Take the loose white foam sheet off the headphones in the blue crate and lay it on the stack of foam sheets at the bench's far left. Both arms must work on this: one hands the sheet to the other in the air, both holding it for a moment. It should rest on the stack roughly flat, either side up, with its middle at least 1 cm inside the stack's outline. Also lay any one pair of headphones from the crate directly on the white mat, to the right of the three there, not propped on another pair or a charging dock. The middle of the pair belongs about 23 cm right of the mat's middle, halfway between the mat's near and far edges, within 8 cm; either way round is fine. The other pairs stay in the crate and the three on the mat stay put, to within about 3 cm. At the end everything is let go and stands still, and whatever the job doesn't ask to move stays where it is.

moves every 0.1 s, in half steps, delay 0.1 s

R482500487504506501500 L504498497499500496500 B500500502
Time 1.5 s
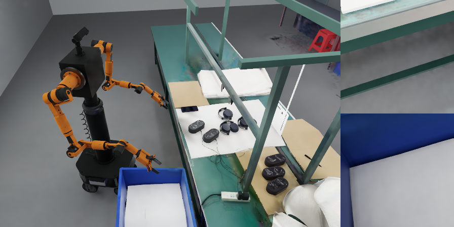C539 R486851526573566486484497401074e347809545 L501866727573568489487498401072e364812752 E500550

R470500474508512501500 L508494497499500492500
R442504454512518502500 L515486494498500488500
R418506440517524506500 L519482489498502484500
R405506431517530506500 L521480489497502482500
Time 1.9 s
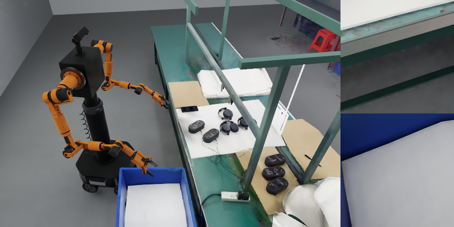C539 R473852517569570482471505404074e340809544 L504863725579560488486498401072e362812749 E500550

R399506430519532505500 L519480489497500480500
R395510431519530507500 L516476487497500480500
R393508433519530505500 L514476488497502480500
R392508437521532505500 L515474490497502480500
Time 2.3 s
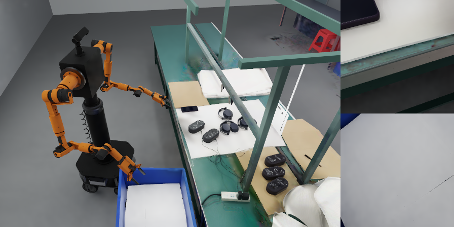C539 R450853501561575476448516416074e328809543 L509857722587547485484498401072e359812744 E500550

R390510440521532507500 L513474490497500480500
R388510442521532505500 L510472488497500480500
R386510444519532505500 L506470489497502480500
R385508448519532507500 L505470491497502480500
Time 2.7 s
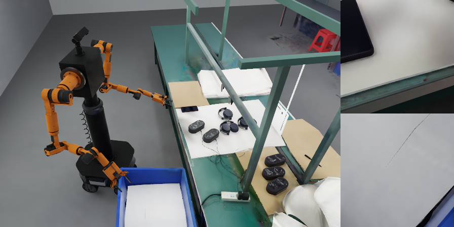C539 R425854488551582474428524435074e316807543 L511851719593532483483497401072e357811737 E500550

R385508450521532505500 L503470491497500480500
R384508453521534505500 L501470492497500480500
R382508457521534507500 L499468492497500480500
R381506459523534507500 L497468492497500478500
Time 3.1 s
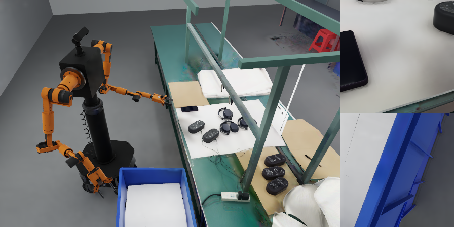C539 R398855477540588476413528460074e306804541 L512845716597518482482498402072e356811730 E500550

R379504461523534505500 L495468493497500478500
R380504465521534505500 L493466493497500480500
R378504470523536507500 L491466493497502480500
R376500470523538507500 L487468494497502480500
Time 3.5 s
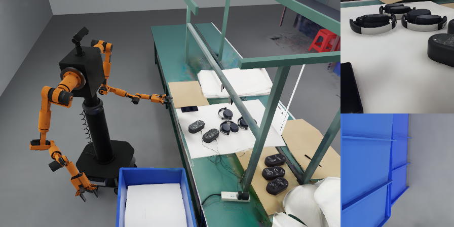C539 R371855469530594481405528490074e297800539 L510837714598501480480499402072e355810725 E500550

R376498472523538505500 L485468496499500480500
R383498477523536505500 L483468496497500482500
R390496482521534505500 L483470496497500482500e496502513
R419498488517526504500 L486480500498500486500e497504519
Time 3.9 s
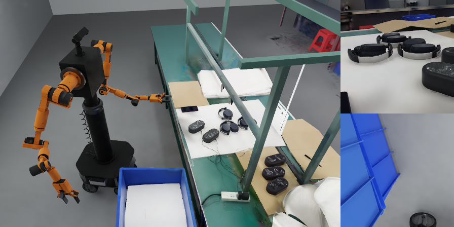C539 R345854463521597490405523521074e291796535 L507830712597486480480500402072e355809724 E500550

R444500492512518502500 L488488502497500492500
R475500498506508501500 L494492503
R498502502 L499498504
R503504504 L499500504
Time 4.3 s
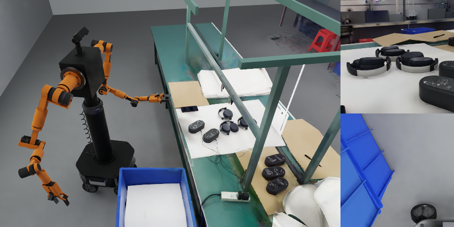C539 R337853461518598493406519529074e289794533 L506828711596483479479499402072e355810726 E500550

R504504501 L499500504
R504504501 L499502506
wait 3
B505500502
B510500505
B515501506
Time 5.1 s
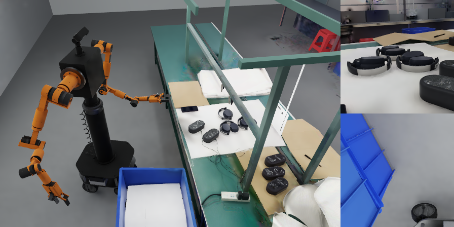C539 R338853461519598493406520529074e290794533 L506828711596483480479499402072e356810725 E500550

B518501508
B520501508
B520501508
B520501508
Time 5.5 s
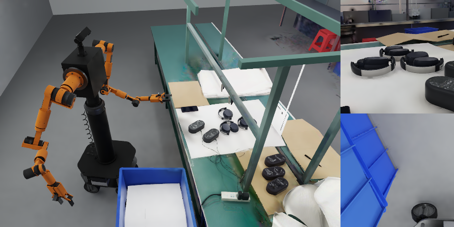C539 R346853461519598493406520528074e296794531 L510828713597483481481499402072e359810725 E500550

B520502508
B519502508
B519502508
B519502508
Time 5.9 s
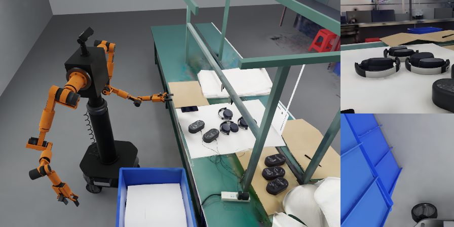C539 R354853460519598494406520526074e303794530 L514828715597483483482499402072e363810724 E500550

B520502509
B520502509
B520503509
B520503508
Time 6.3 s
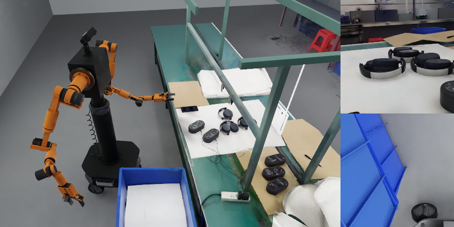C539 R362853459519598494405520525074e310794528 L518828717597483484484499401072e367810724 E500550

B520503508
B520502508
B520502508
B519502508
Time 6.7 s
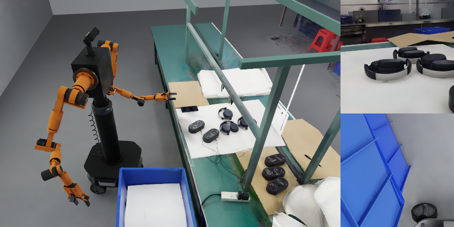C539 R370853459519598494405520523074e317794527 L522828720598483486486499401072e370810724 E500550

B519502508
B519502508
B520502509
B520503509
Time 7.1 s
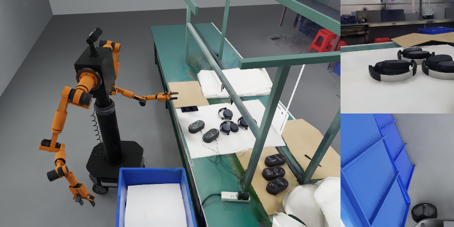C539 R378853459519598495404520522074e324794526 L526828722598483488487499401072e374810724 E500550

B520503509
B520503508
B520502508
B520502508
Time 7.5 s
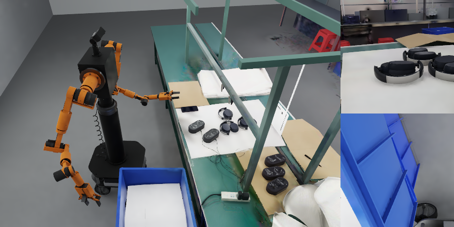C539 R387853459519598495404520520074e332794525 L530828724598483489489499401072e378810724 E500550

B520502508
B520502508
B520502508
B519502508
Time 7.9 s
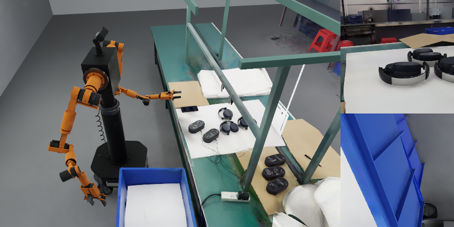C539 R395853459519598495404520518074e339794525 L534828727598483491491499400072e382810724 E500550

B519502508
B519503509
B520503509
B520503509
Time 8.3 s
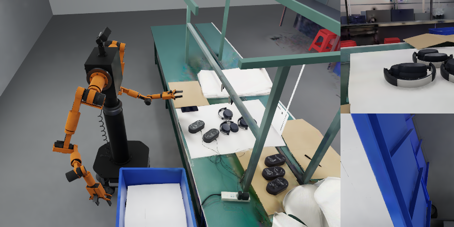C539 R403853459519598496403520517074e346794524 L537828729598483493492499400072e386810724 E500550

B520502508
B520502508
B520502508
B520502508
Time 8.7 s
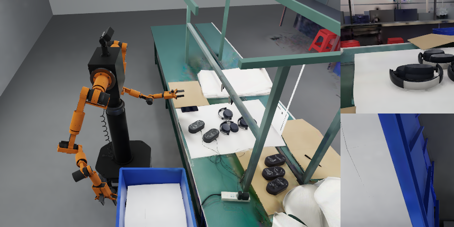C539 R412853460519598496403520515074e353794523 L541828732598483494494499400072e390810724 E500550

B520502508
B520502508
B520502508
B520502508
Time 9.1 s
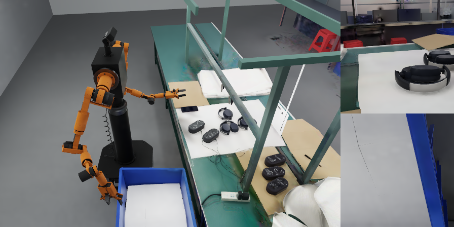C539 R420853460519598496403520514074e361794523 L545828734598483496496499400072e394810724 E500550

B520502509
B520502509
B520502508
B519503508
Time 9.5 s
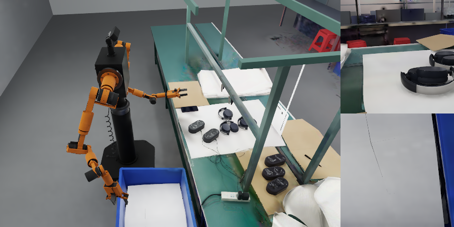C539 R428853461520598497403520512074e368794523 L548828737598483497497499400072e398810724 E500550

B519503508
B519503508
B520502508
B520502509
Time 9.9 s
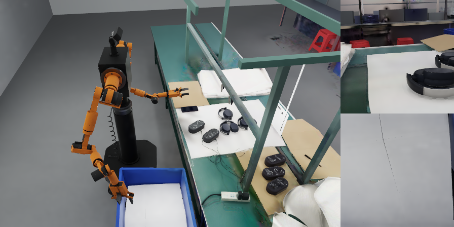C539 R436853462520598497403520510074e375794523 L552828740598483499499499400072e401810724 E500550

B520502509
B520502508
B520502508
B520502508
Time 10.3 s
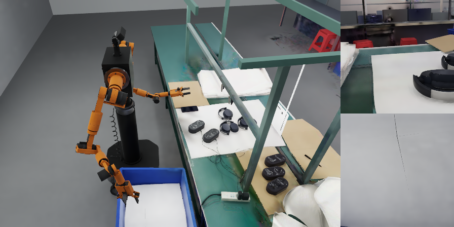C539 R445853463520598497402520509074e382794522 L556828743599483501501499400072e405810725 E500550

B520502508
B520502508
B520502508
B520502508
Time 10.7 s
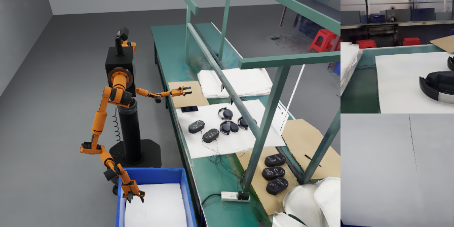C539 R453853464520598498402520507074e389794522 L559828746598483502502499400072e409810725 E500550

B520502509
B520502509
B520502508
B520502508
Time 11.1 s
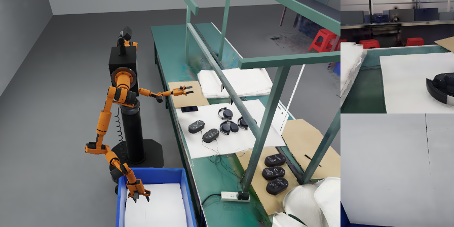C539 R461853465520598498402520505074e397794523 L563828749598483504504499400072e413810726 E500550

B520502508
B520502508
B520502509
B520502509
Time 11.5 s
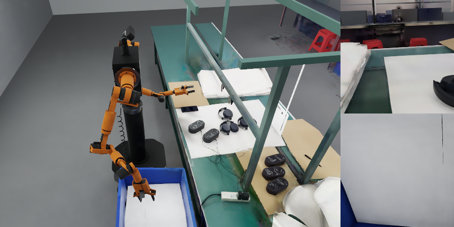C539 R469853467520598498402520504074e404794523 L566828752598483506506499400072e417810726 E500550

B520502508
B520502508
B520503508
B520503508
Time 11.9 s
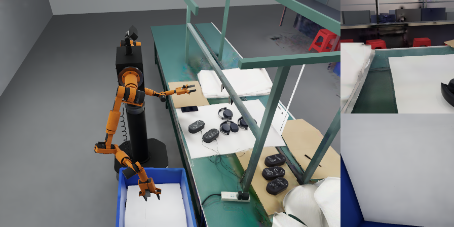C539 R477853468520598499402520502074e411794523 L570828755598483507507499400072e421810727 E500550

B520502508
B520502508
B520502509
B520502509
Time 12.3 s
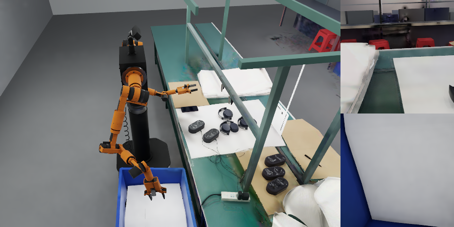C539 R485853470520598499402520501074e418794524 L573828758598483509509499400072e425810727 E500550

B520502508
B520502508
B520502508
B520502508
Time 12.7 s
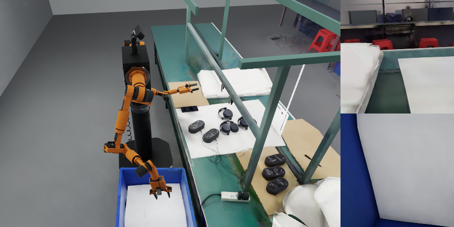C539 R493853471520598499402520499074e425794524 L576828761598483510510499401072e428810728 E500550

B520502508
B520502508
B520502509
B520502509
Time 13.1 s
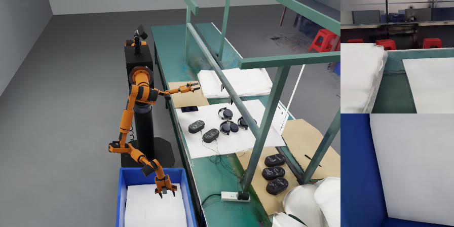C539 R501853473520598500402520497074e433794525 L579828764598483512512499401072e432810729 E500550

B520502508
B520502508
B520502508
B520502508
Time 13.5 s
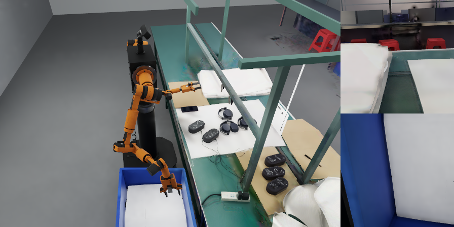C539 R509853475520598500402520496074e440794526 L583828768598483514514499401072e436810730 E500550

B520502508
B520502508
B520502509
B520502509
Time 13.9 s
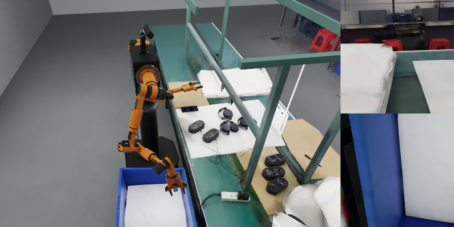C539 R517853478520598500402520494074e447794527 L586828771597483515515499401072e440810731 E500550

B520502508
B520502508
B515502506
B510501504
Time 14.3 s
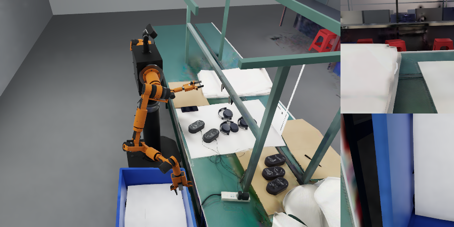C539 R525853480520598501402520493074e453794528 L589828774597483517517499401072e443810731 E500550

B506501502
hold
hold
hold
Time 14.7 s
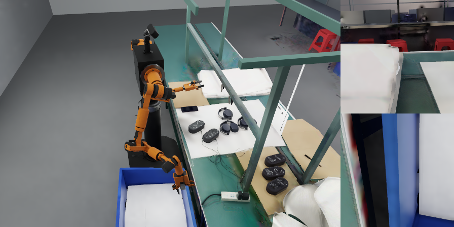C539 R527853480520598501402520492074e455794529 L589828775597483517517499402072e444810732 E500550

hold
R497524495501500496460
R494546490501500494460
R489580487502498492460
R488606481501496488477
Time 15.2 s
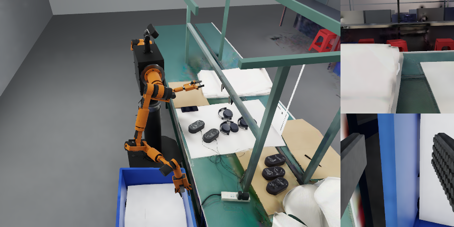C539 R526863478524597502403524490024e455796532 L589828775597483517517499402072e444810732 E500550

R488618481501498486495
R490622481503500486500
R501616488502500490500
R510606494
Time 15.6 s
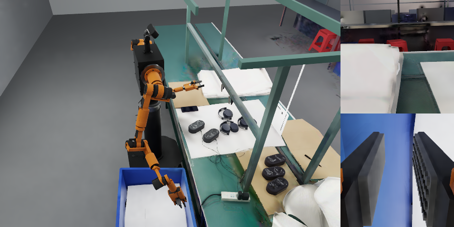C539 R524890474533594503406533489018e457799536 L589828775597483517517499402072e444810732 E500550

R515594499
R518582500
R516560502
R512542501
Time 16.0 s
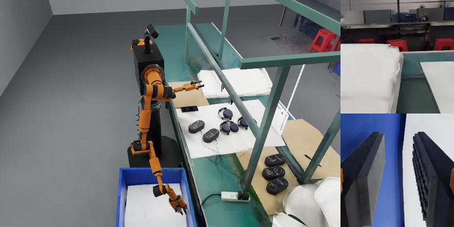C539 R527908475533594504406533489018e465800535 L589828775597483517517499402072e444810732 E500550

R506522499
hold
hold
hold
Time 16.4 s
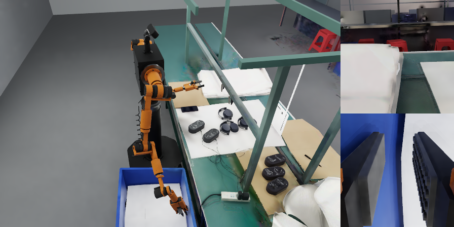C539 R528911475533594504406533489018e468801534 L589828775597483517517499402072e444810732 E500550

hold
R501510506
R504518511
R505526515
R504532517
R503532513
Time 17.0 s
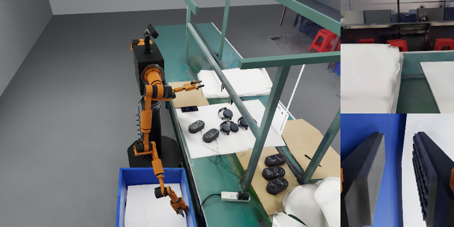C539 R529915477533594503406533489018e469801535 L589828775597483517517499402072e444810732 E500550

R504530509
R503522503
R502516500
R502508499
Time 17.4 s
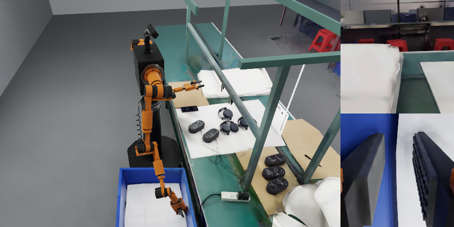C539 R528921479533594504406533489018e472802535 L589828775597483517517499402072e444810732 E500550

hold
hold
hold
hold
R506500501500500498482
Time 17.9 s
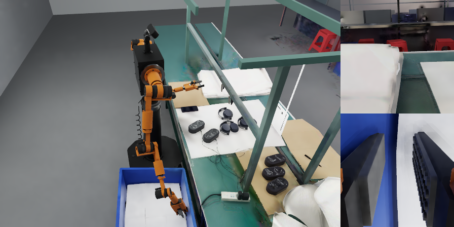C539 R528921479533594504406533489018e472802534 L589828775597483517517499402072e444810732 E500550

R512500501500500498482
R508500500500500500493
R500500500500500500493
R500500500500500500493
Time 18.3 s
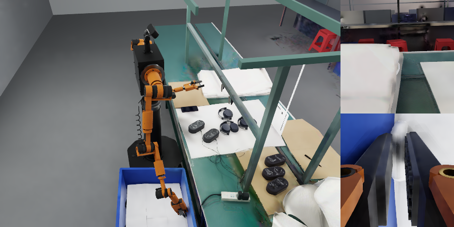C539 R530921479534594504406534489008e473802534 L589828775597483517517499402072e444810732 E500550

hold
hold
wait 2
R496484501500500500508 L502498490500502500500
R492470500 L505496481500504500500
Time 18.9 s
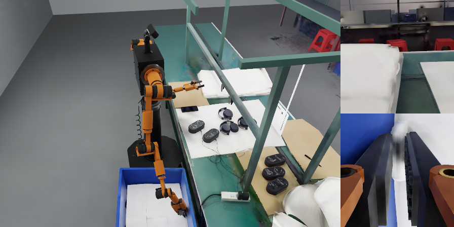C539 R530920479534594504406534490008e471802535 L589828775597483517517499402072e444810732 E500550

R488434499 L507494473498508500500
R484402500 L509492463498510500500
R469382501 L509492453498512500500
R457366498 L512490443498514500500e483506529
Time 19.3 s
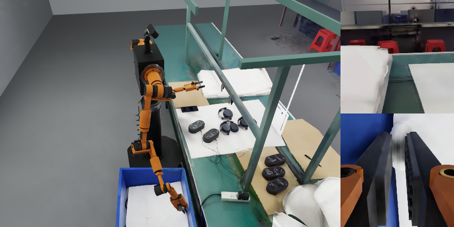C539 R527899477534594503407535489008e461800538 L591826767598482510510497401072e443810734 E500550

R464362497 L512486435498516500500e481508535
R476362498 L509486428496520499500
R487360501 L508486426496520499500
R498360501 L508484426496518501500
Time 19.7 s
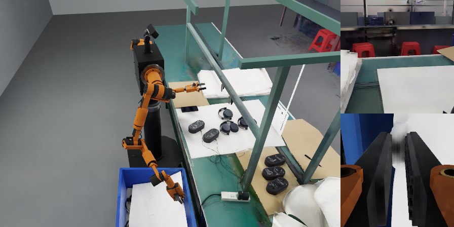C539 R522869479534594504407534490008e449795536 L593823752598482497496495400072e440811739 E500550

R514360501 L506484423498520500500
R526360502 L502484424498520500500
R533358502 L500482424496520499500
R533358502 L500482424496520499500
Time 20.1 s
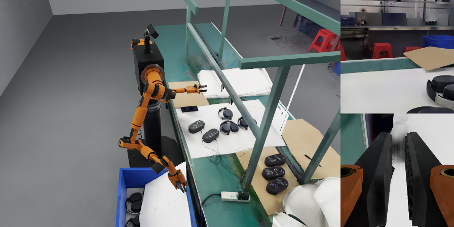C539 R527838479534594504406534490008e448788525 L594819735597481483481492402072e439812744 E500550

R520358501 L497482425498520500500
R508358500 L495480425498520500500e504502536
R502358499 L493480426498520500500e506502536
R500356498 L491482426496520499500
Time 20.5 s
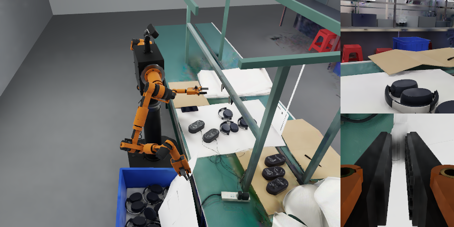C539 R530807480534594504406534490008e455778509 L593815718593480469466491406072e440812750 E500550

R500356498 L489480425496520499500
R502358499 L487478427496520499500
R501358502 L484478428498520500500
R500356508 L482478428498520500500
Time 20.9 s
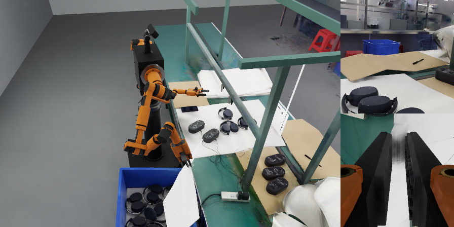C539 R529776480534594504406534490009e466762493 L590810702587479455452488413072e443812755 E500550

R512356519498496500500 L480478427496520499500
R522356530498494500500e559378444 L480478429496520499500
R541370545498492500500e556378456 L478476431498522500500
R557390555498490501500 L474476430498522500500
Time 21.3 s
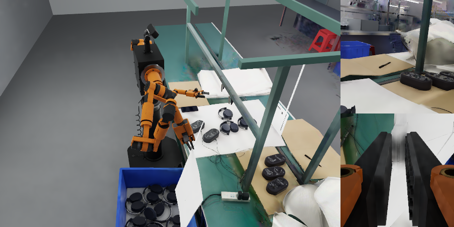C539 R534745487534594504407534488009e480740481 L585805686579477443439486422072e447812759 E500550

R566424567498490500500 L471476431496520499500
R572454579498488500500 L471476433496522499500
R571480589498486501500 L468474435496522499500
R571496597498486501500 L466472436496522499500
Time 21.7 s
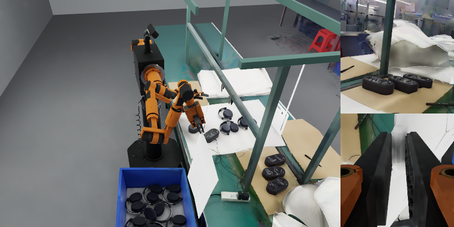C539 R550734503533594507408534481009e492723478 L579800671568475431427484433072e453811764 E500550

R569502607500486500500 L464472438496522499500
R567502615500486500500 L464472438496522499500
R563500608498486501500 L461472439496522499500
R558500600498486501500 L459472441497522497500
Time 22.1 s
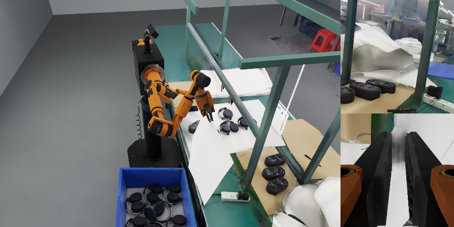C539 R564734527533594510410534472009e502711479 L570793657555472422417482447072e461810768 E500550

R551502588500488500500 L456472444496524499500
R545502579500488500500 L455470446498524500500
R539502569500490500500 L458474453499520498500
R533502559500492500500 L461476458496518499500e519498490
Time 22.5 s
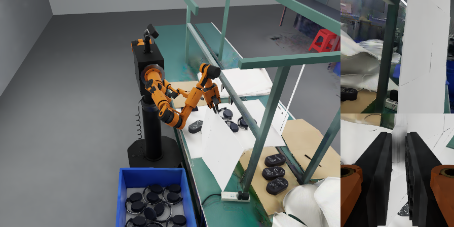C539 R575734545532594512413534464009e513701483 L560787646541470414409482463072e469807770 E500550

R526500545 L467480467496516499500e512500486
R520500536500496502500e519468515 L472482473499514498500
R513502524e508476508 L478486478498510500500
R509498514 L483490486498508500500e499502487
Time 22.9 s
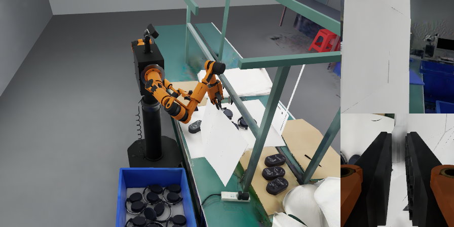C539 R579735553530594513414533460009e518695486 L554784640532468411406482473072e472807769 E500550

R505500505 L491496494
hold
hold
hold
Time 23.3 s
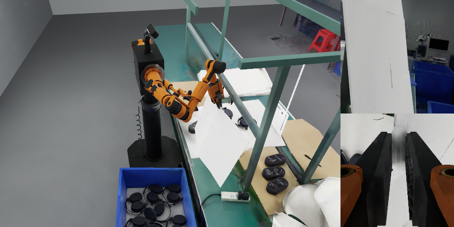C539 R579734553531594513414533461009e519694487 L552784639529468410405481476072e472807768 E500550

hold
hold
hold
hold
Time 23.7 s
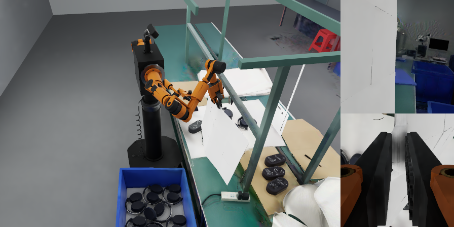C539 R579734553531594513414533461009e519694487 L552784639529468410405481476072e472807768 E500550

hold
hold
hold
hold
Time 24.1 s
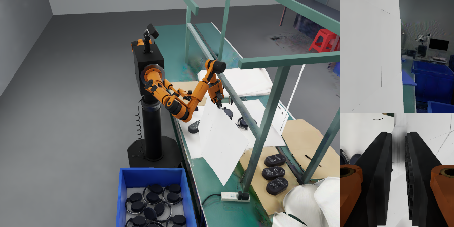C539 R579734553531594513414533461009e519694487 L552784639529468410405481476072e472807768 E500550

hold
hold
hold
hold
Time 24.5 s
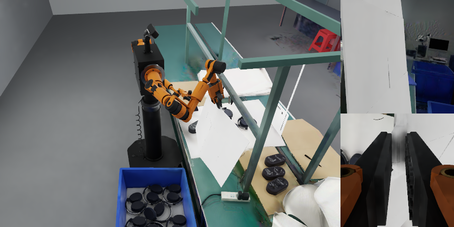C539 R579734553531594513414533461009e519694487 L552784639529468410405481476072e472807768 E500550

hold
L513510491500504500500
L525520483498508500500
L539526476496514501500
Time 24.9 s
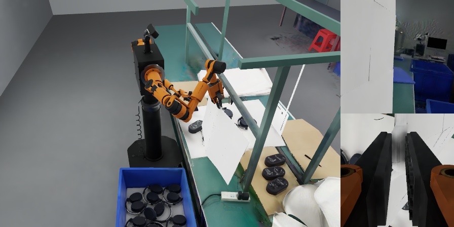C539 R580734554531594513414533461009e519694487 L555787637527468409404481479072e477805764 E500550

L548534471494518501500e570478431
L551534467494518501500e574472415
L547528460496518501500
L533506457496510499500
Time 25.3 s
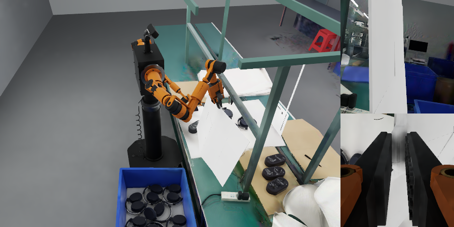C539 R580734554531594513414533460009e519694487 L565795630514465407403479493072e491800751 E500550

L522486452498504500500
L511488462
L505488472
L501494486e499498479
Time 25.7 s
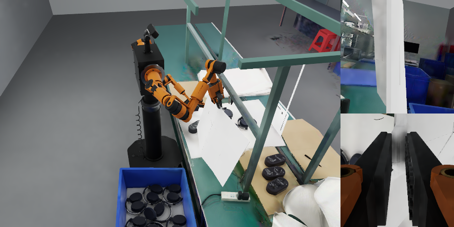C539 R580734553531594513414533461009e519694487 L568792622513464408402479494072e498795742 E500550

L501498496e497500487
hold
hold
hold
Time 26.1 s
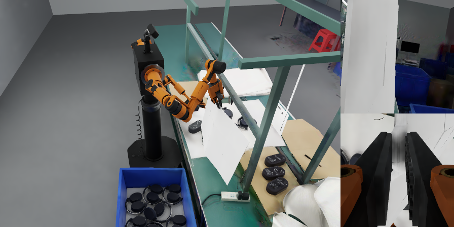C539 R580734553531594513414533461009e519694487 L569792622513464408402479494072e498795740 E500550

L500500500500500500460
L500500500500500500460
L500500500500500500460
L500500500500500500466
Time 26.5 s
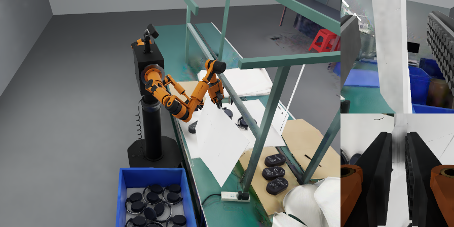C539 R580734553531594513414533461008e519694487 L569792622513464408402479494024e498795740 E500550

L500502500500500500484
hold
hold
hold
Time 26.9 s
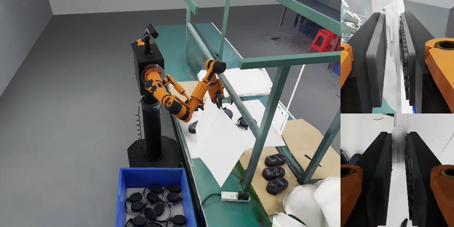C539 R580734553531594513414533461008e519694487 L569792622513464408402479494008e498795740 E500550

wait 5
L500500500500500500492
L500500500500500500492
L500500500500500500492
hold
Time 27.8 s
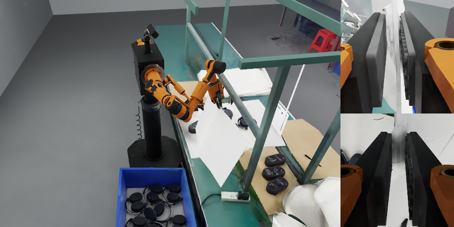C539 R580734553531594513414533461008e519694487 L569792622513464408402479494008e498795740 E500550

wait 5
R500500500500500500536
R500500500500500500536
R500500500500500500525
R500500500500500500506
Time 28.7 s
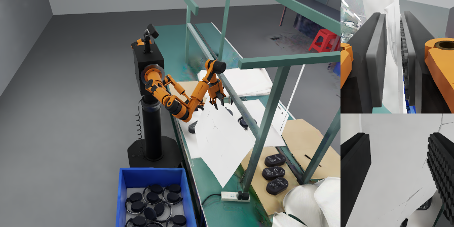C539 R580734553531594513414533461043e519694487 L569792622513464408402479494008e498795740 E500550

hold
hold
hold
R492490500 L490500522501498496492
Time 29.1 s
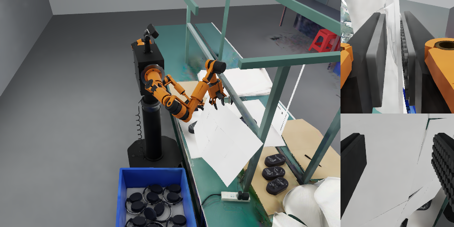C539 R580734553531594513414533461043e519694486 L569792622513464408402479494008e497796742 E500550

R486482499 L483500543502496492492
R471474485 L471506575505490489492
R455468473500502498500 L459508601507486487492
R447502440500508498500 L453508618510486486492
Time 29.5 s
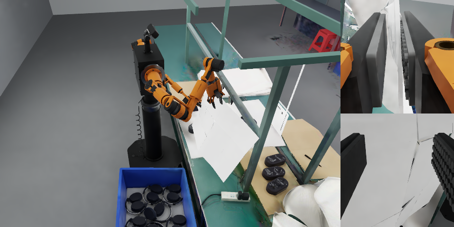C539 R574729551531594513414534461043e515697485 L562791636516464408402488488008e487801755 E500550

R441538412500510498500 L451508624510486484492
R437548404500512498500 L451510626511486482492e406516597
R437546402500512498500 L451506626508486483492e406506588
R439546403502512499500 L451504624508486483492
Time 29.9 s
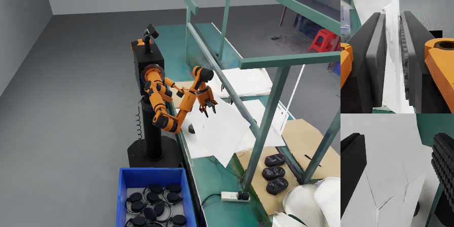C539 R560738531533594510412534468043e501714480 L552792663522468408403502476008e467805777 E500550

R437548402502514499500 L451504624510486484492
R437548404502514499500 L453502624508484483492
R437548404502512499500e471610518 L455500625509484482492
R436552406502512499500e478606523 L461496626509484480492
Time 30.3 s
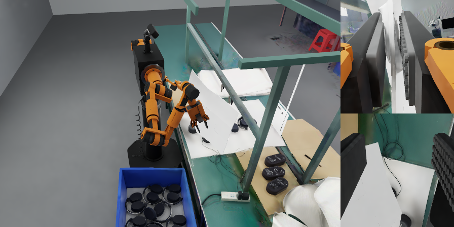C539 R546748509535594507410535475043e488736480 L542791691529471409408518465008e448802794 E500550

R439554411502512499500 L464492629508482477492
R438566415502514500500 L471488629508478475492
R439574421501514502500 L475484628509476473492
R442586432501510504500e400562539 L479480629507476471492
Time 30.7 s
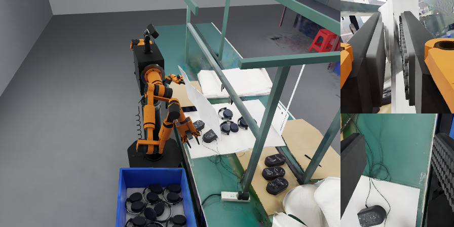C539 R534761490535593505408536482043e478755487 L536788720537470412420538453008e432796803 E500550

R445598439501510504500e386554546 L485476630506476468492
R446608452501510506500 L489470629506474467492
R453614464501508506500 L489470627508472467492e467482508
R460618478500504508500 L498480627512466466492e471490501
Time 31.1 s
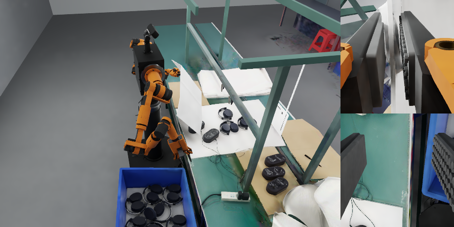C539 R523783479532595503406533486043e460767498 L533782748546463419444559441008e422793804 E500550

R464620487500504510500 L508488628515460465492
R468622494500504508500 L517496617516456467492
R473624502500502508500 L523504609518452469492
R474624506500502510500 L527510601520452470492
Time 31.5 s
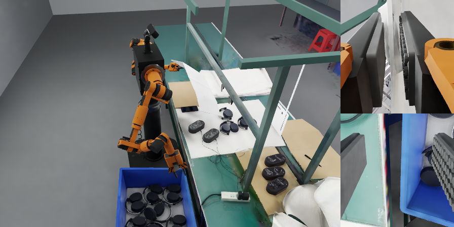C539 R516810477526597502404526487043e449778511 L537781775561460432483578439008e419794801 E500550

R474624506500500510500 L530512596521452472492
R474622506500500508500 L530514594521450474492
R474622506500502508500 L529516592520448476492
R477620511498502510500 L529516592520448476492
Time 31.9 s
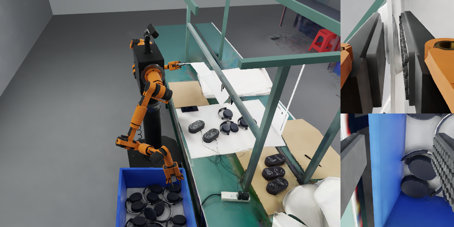C539 R511836478519598501403519487043e443785525 L543784795575455451522586455008e423799792 E500550

R480616514494502509500 L529514594520450476492
R484610517490502506500 L538522596517450481492
R487606519488502505500 L550528599514450485492
R489602526486502505500 L560534591509456490492
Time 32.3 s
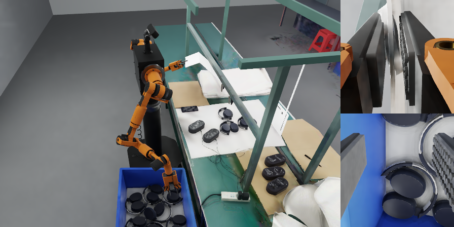C539 R508861480514599493402513488043e441792539 L552789817582449475548586483008e434804785 E500550

R492598531484504504500 L566538582503464495492
R494596533480504505500 L569546571502472500492
R497594538476504504500 L572552561501476506492
R496590540477504503500 L569562546499482514492
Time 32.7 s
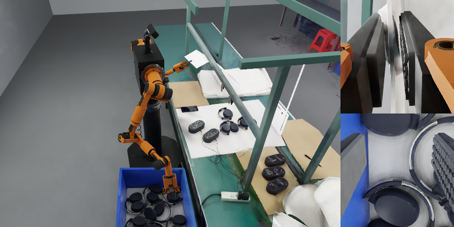C539 R506881486510597477401508489043e441797557 L566800833586450495550586497008e451804785 E500550

R496590542477504503500 L566572535499486520492
R495588546476504504500 L558580525500492527492
R496588549476502504500 L554582515499496529492
R497582547476502504500 L547586510501498531492
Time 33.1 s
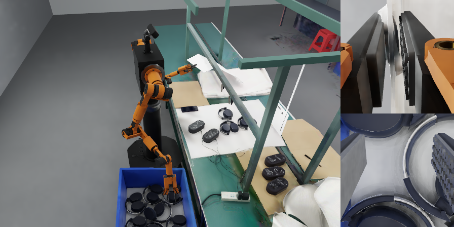C539 R505901494507591459400503491043e445800577 L579818838594467502533594499008e460802787 E500550

R496574549476504504500 L544586507500500533492
R499554539481502502500 L540582506498500533492
R501538529487500501500e516502527 L538578505499500531492
R499518514e499500498 L538574505501500531492
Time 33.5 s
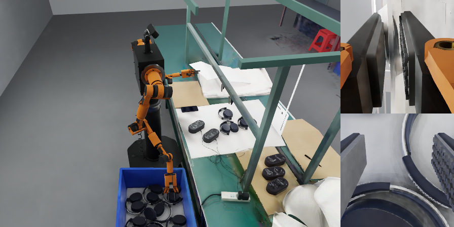C539 R504914503504585447400501494043e452801591 L588836840600491502509600499008e463800790 E500550

L540570506501500531492
L538568505501500529492
L536562505499500529492
Re486500480 L536558505499500531492
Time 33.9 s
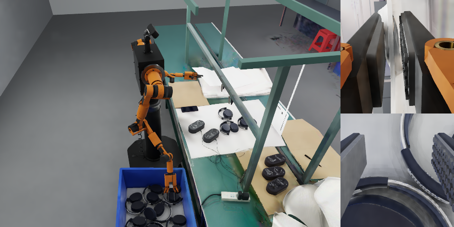C539 R505914505504585447400500493043e451801590 L596851840599514502486599498008e468797793 E500550

Re483498475 L536558505501502529492
L532556506502502527492
L530548505500500527492
L522536503501500521492e533476518
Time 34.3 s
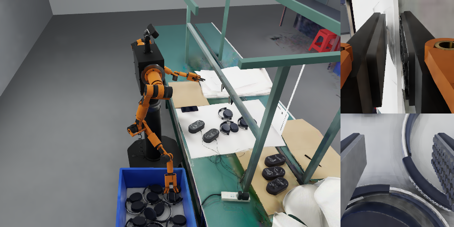C539 R505913503504584446400500493043e450801588 L603864841594535501465594497008e475792798 E500550

Re484498473 L516526504502500515492
Re485498476 L508514502500500508492
R499500498
hold
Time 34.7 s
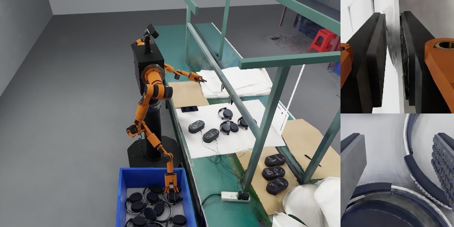C539 R505913503504584446400501493043e448801586 L606866842591541501459591498008e480789800 E500550

hold
hold
hold
hold
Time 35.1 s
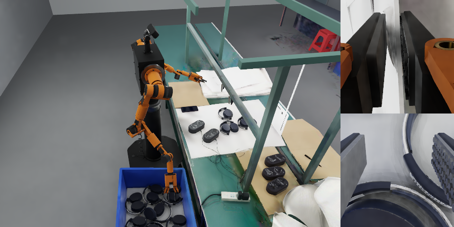C539 R505914504504584446400501493043e448801586 L606866842591541501459591498008e480789800 E500550

hold
hold
R497510495 L500500500500500500516
R494522490 L500500500500500500516
R494534484 L486498499500500500514
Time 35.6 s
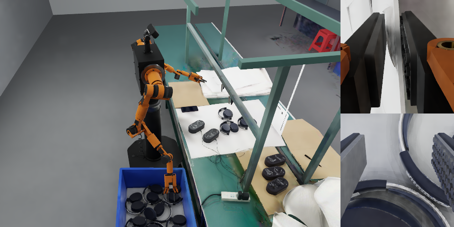C539 R504916503504584447400500493043e449802584 L605867842591542501458591498019e477790800 E500550

R495542480e512510462 L473494500
R497540479e514510460 L451494500
R497536477 L436488499
R501532480 L428478499
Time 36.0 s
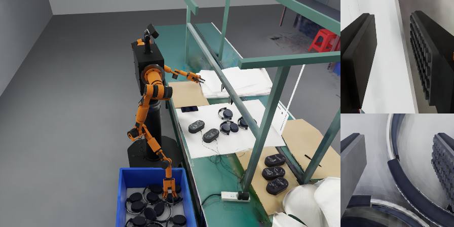C539 R502925499504584447400500493043e451804578 L597865841591542501458591498022e464793803 E500550

R505528481 L428466501
R504526483 L430456499
R502526482 L435446498
R501520486 L449456500
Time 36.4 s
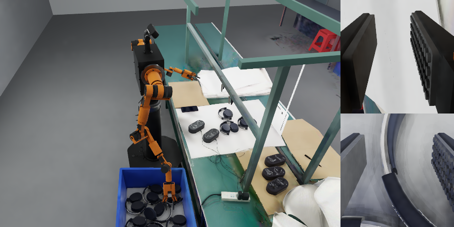C539 R502931495504584447400500493043e456805574 L583854841591542501458591498022e443792808 E500550

R502514490 L463470501
R503506495 L481486503
L494498501
hold
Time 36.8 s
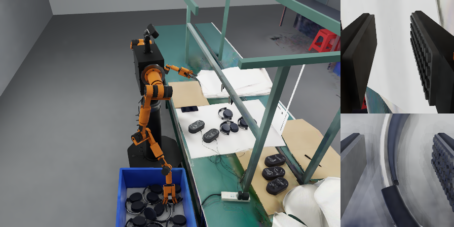C539 R502933494504584446400500493043e458806572 L577851841590543501457590499022e434789812 E500550

hold
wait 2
R500500500502500500460
R500502500502500500460
R500500500500500500471
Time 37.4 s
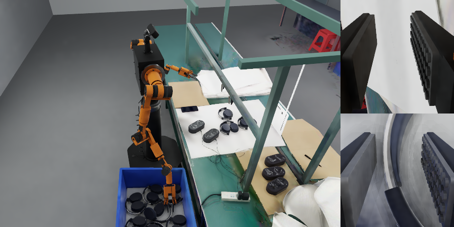C539 R503933493504585447400500492010e458806571 L577851841590543501457590499022e434789812 E500550

R500500500500500500491
R500502502500500500491
R500500500500500500491
hold
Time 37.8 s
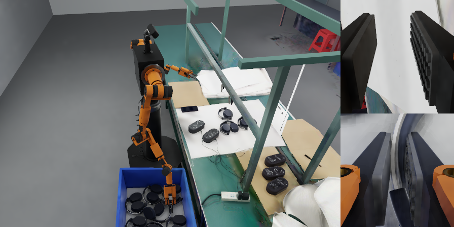C539 R504933493504584446400500492010e458806571 L577851841590543501457590499022e434789812 E500550

hold
hold
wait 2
R500484500
R500468500
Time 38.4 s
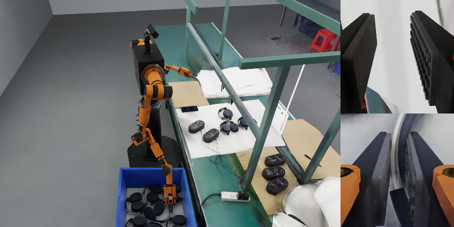C539 R503931493504584446400501493010e456805572 L577851841590543501457590499022e434789812 E500550

R498446501
R498428501
R499412496
R505400489500496500492
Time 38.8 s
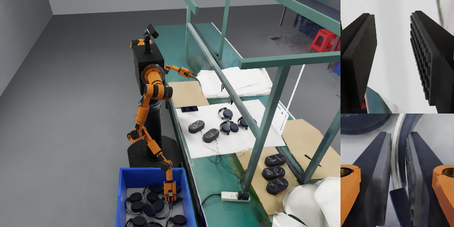C539 R503916493504585447400501494009e447802572 L577851841590543501457590499022e434789812 E500550

R513390474500490500492
R520384462500486502492
R527378455500482502492
R532378452500480500492
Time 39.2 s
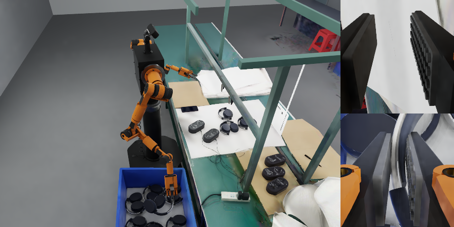C539 R508891487509585448401500484009e437796565 L577851841590543501457590499022e434789812 E500550

R552386463500472500492
R572394476500464500492
R597414501500456500492
R614432522500450500492
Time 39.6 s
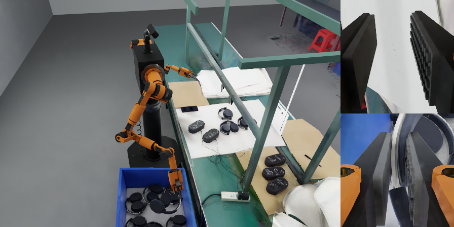C539 R523869482521585452409499458009e433790548 L577851841590543501457590499022e434789812 E500550

R620452542500448500492
R620466556498446500492
R615476569499446498492
R610482579500446498492
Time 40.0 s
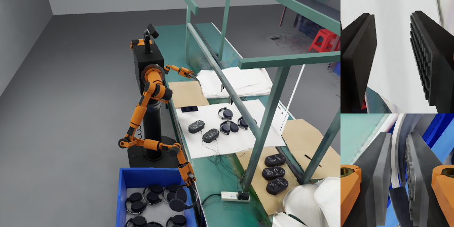C539 R548862495539585465433500426009e440788532 L577851841590543501457590499022e434789812 E500550

R604490587500446500492
R599494592498446500492e559510461
R591496599500446498492e561512468
R587494606500448498492
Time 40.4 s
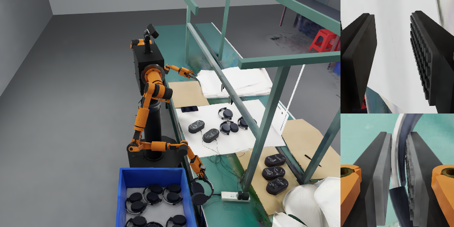C539 R569861516549586485470500405009e452789522 L577851841590543501457590499022e435789812 E500550

R581494608500450500492
R578496610500450498492
R576496611500450498492
R571496612500452498492
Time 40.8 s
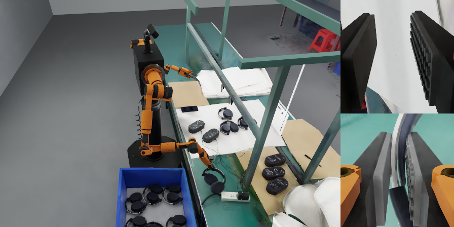C539 R585861540551586505508501400009e468792518 L578851841590543501457590499022e435789812 E500550

R569494612500456498492
R567496613500458498492
R569496614500460498492
R570496612500462500492
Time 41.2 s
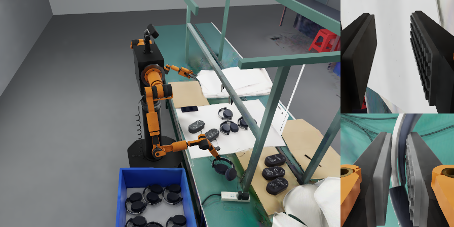C539 R599861564547586521540500408009e488797521 L578851841590543501457590499022e435789812 E500550

R572496610500464498492
R574496611500468498492
R570498610500468498492
R572496612500466498492
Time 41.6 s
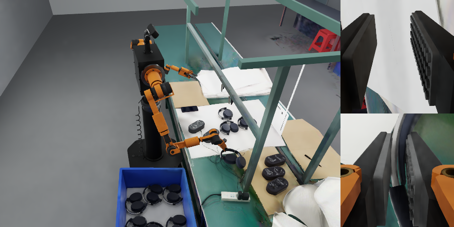C539 R614862587540586533563500422009e509800533 L578851841590543501457590499022e435789812 E500550

R570496612502466500492
R569494614502464499492
R569496614500464498492
R567496615500462498492
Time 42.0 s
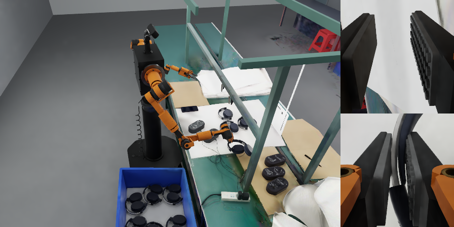C539 R628863610529586542582500442009e531797549 L578851841590543501457590499022e435789812 E500550

R558510601502466499492
R550526584502472500492
R527544548500486500492
R508552516
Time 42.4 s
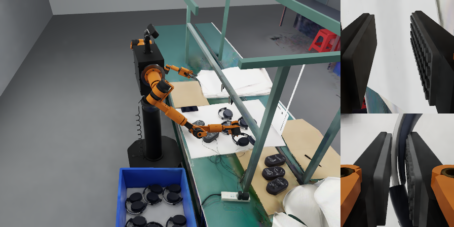C539 R639868628521585548592500460009e546790564 L577851841590543501457590499022e434789812 E500550

R500546502
R500532500
R501518502
R500510500
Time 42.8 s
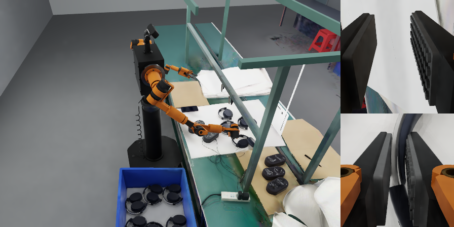C539 R638876628521585548592500461009e548789567 L577851841590543501457590499022e434789812 E500550

R500504500
hold
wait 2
R500502500500500500525
R500502500500500500525
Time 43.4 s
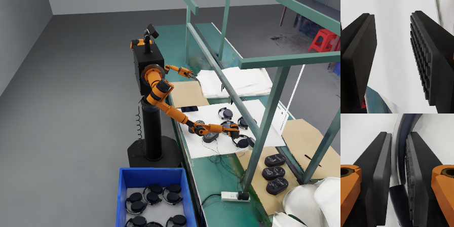C539 R639876628521585549592500460012e548789568 L577851841590543501457590499022e434789812 E500550

R500500500500500500520
hold
hold
hold
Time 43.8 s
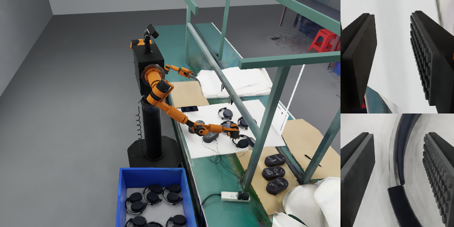C539 R639876628521585548592500460032e548789567 L577851841590543501457590499022e434789812 E500550

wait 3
R498488491
R495476486
R489462479
R485450468
R476444465
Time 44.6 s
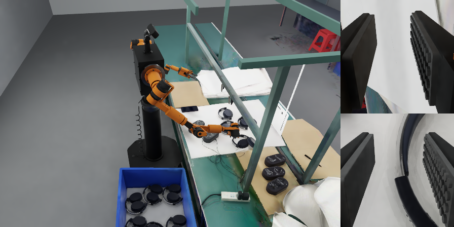C539 R636868624521585549592500460032e545791562 L577851841590543501457590499022e434789812 E500550

R467438465
R457440467
R452440470
R460454478
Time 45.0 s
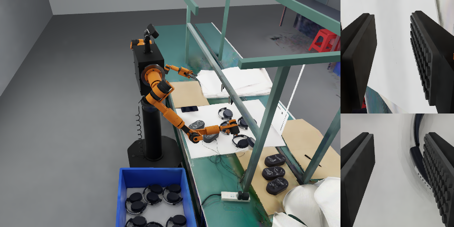C539 R628854618521585548592500460032e539794553 L577851841590543501457590499022e434789812 E500550

R471468483
R486484490
R497498497
hold
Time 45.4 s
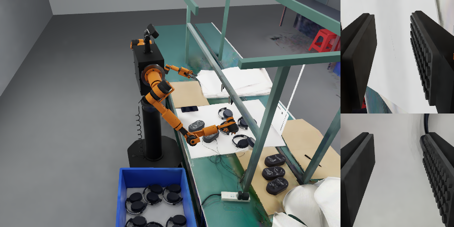C539 R624850616521585548592500460032e536795548 L577851841590543501457590499022e434789812 E500550

hold
hold
hold
hold
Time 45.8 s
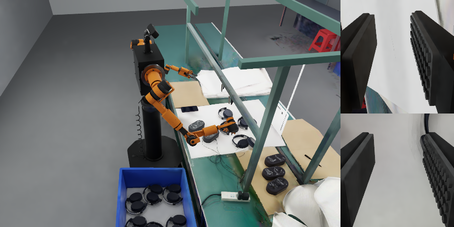C539 R624850616521585548592500460032e536795548 L577851841590543501457590499022e434789812 E500550

hold
hold
hold
hold
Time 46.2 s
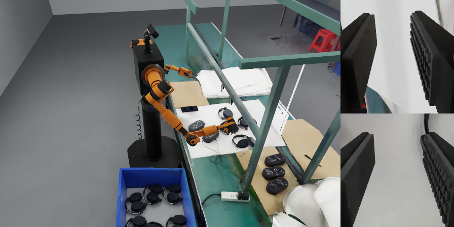C539 R624850616521585548592500460032e536795548 L577851841590543501457590499022e434789812 E500550

hold
hold
hold
hold
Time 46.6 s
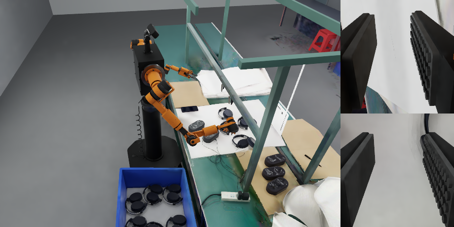C539 R624850616521585548592500460032e536795548 L577851841590543501457590499022e434789812 E500550

done
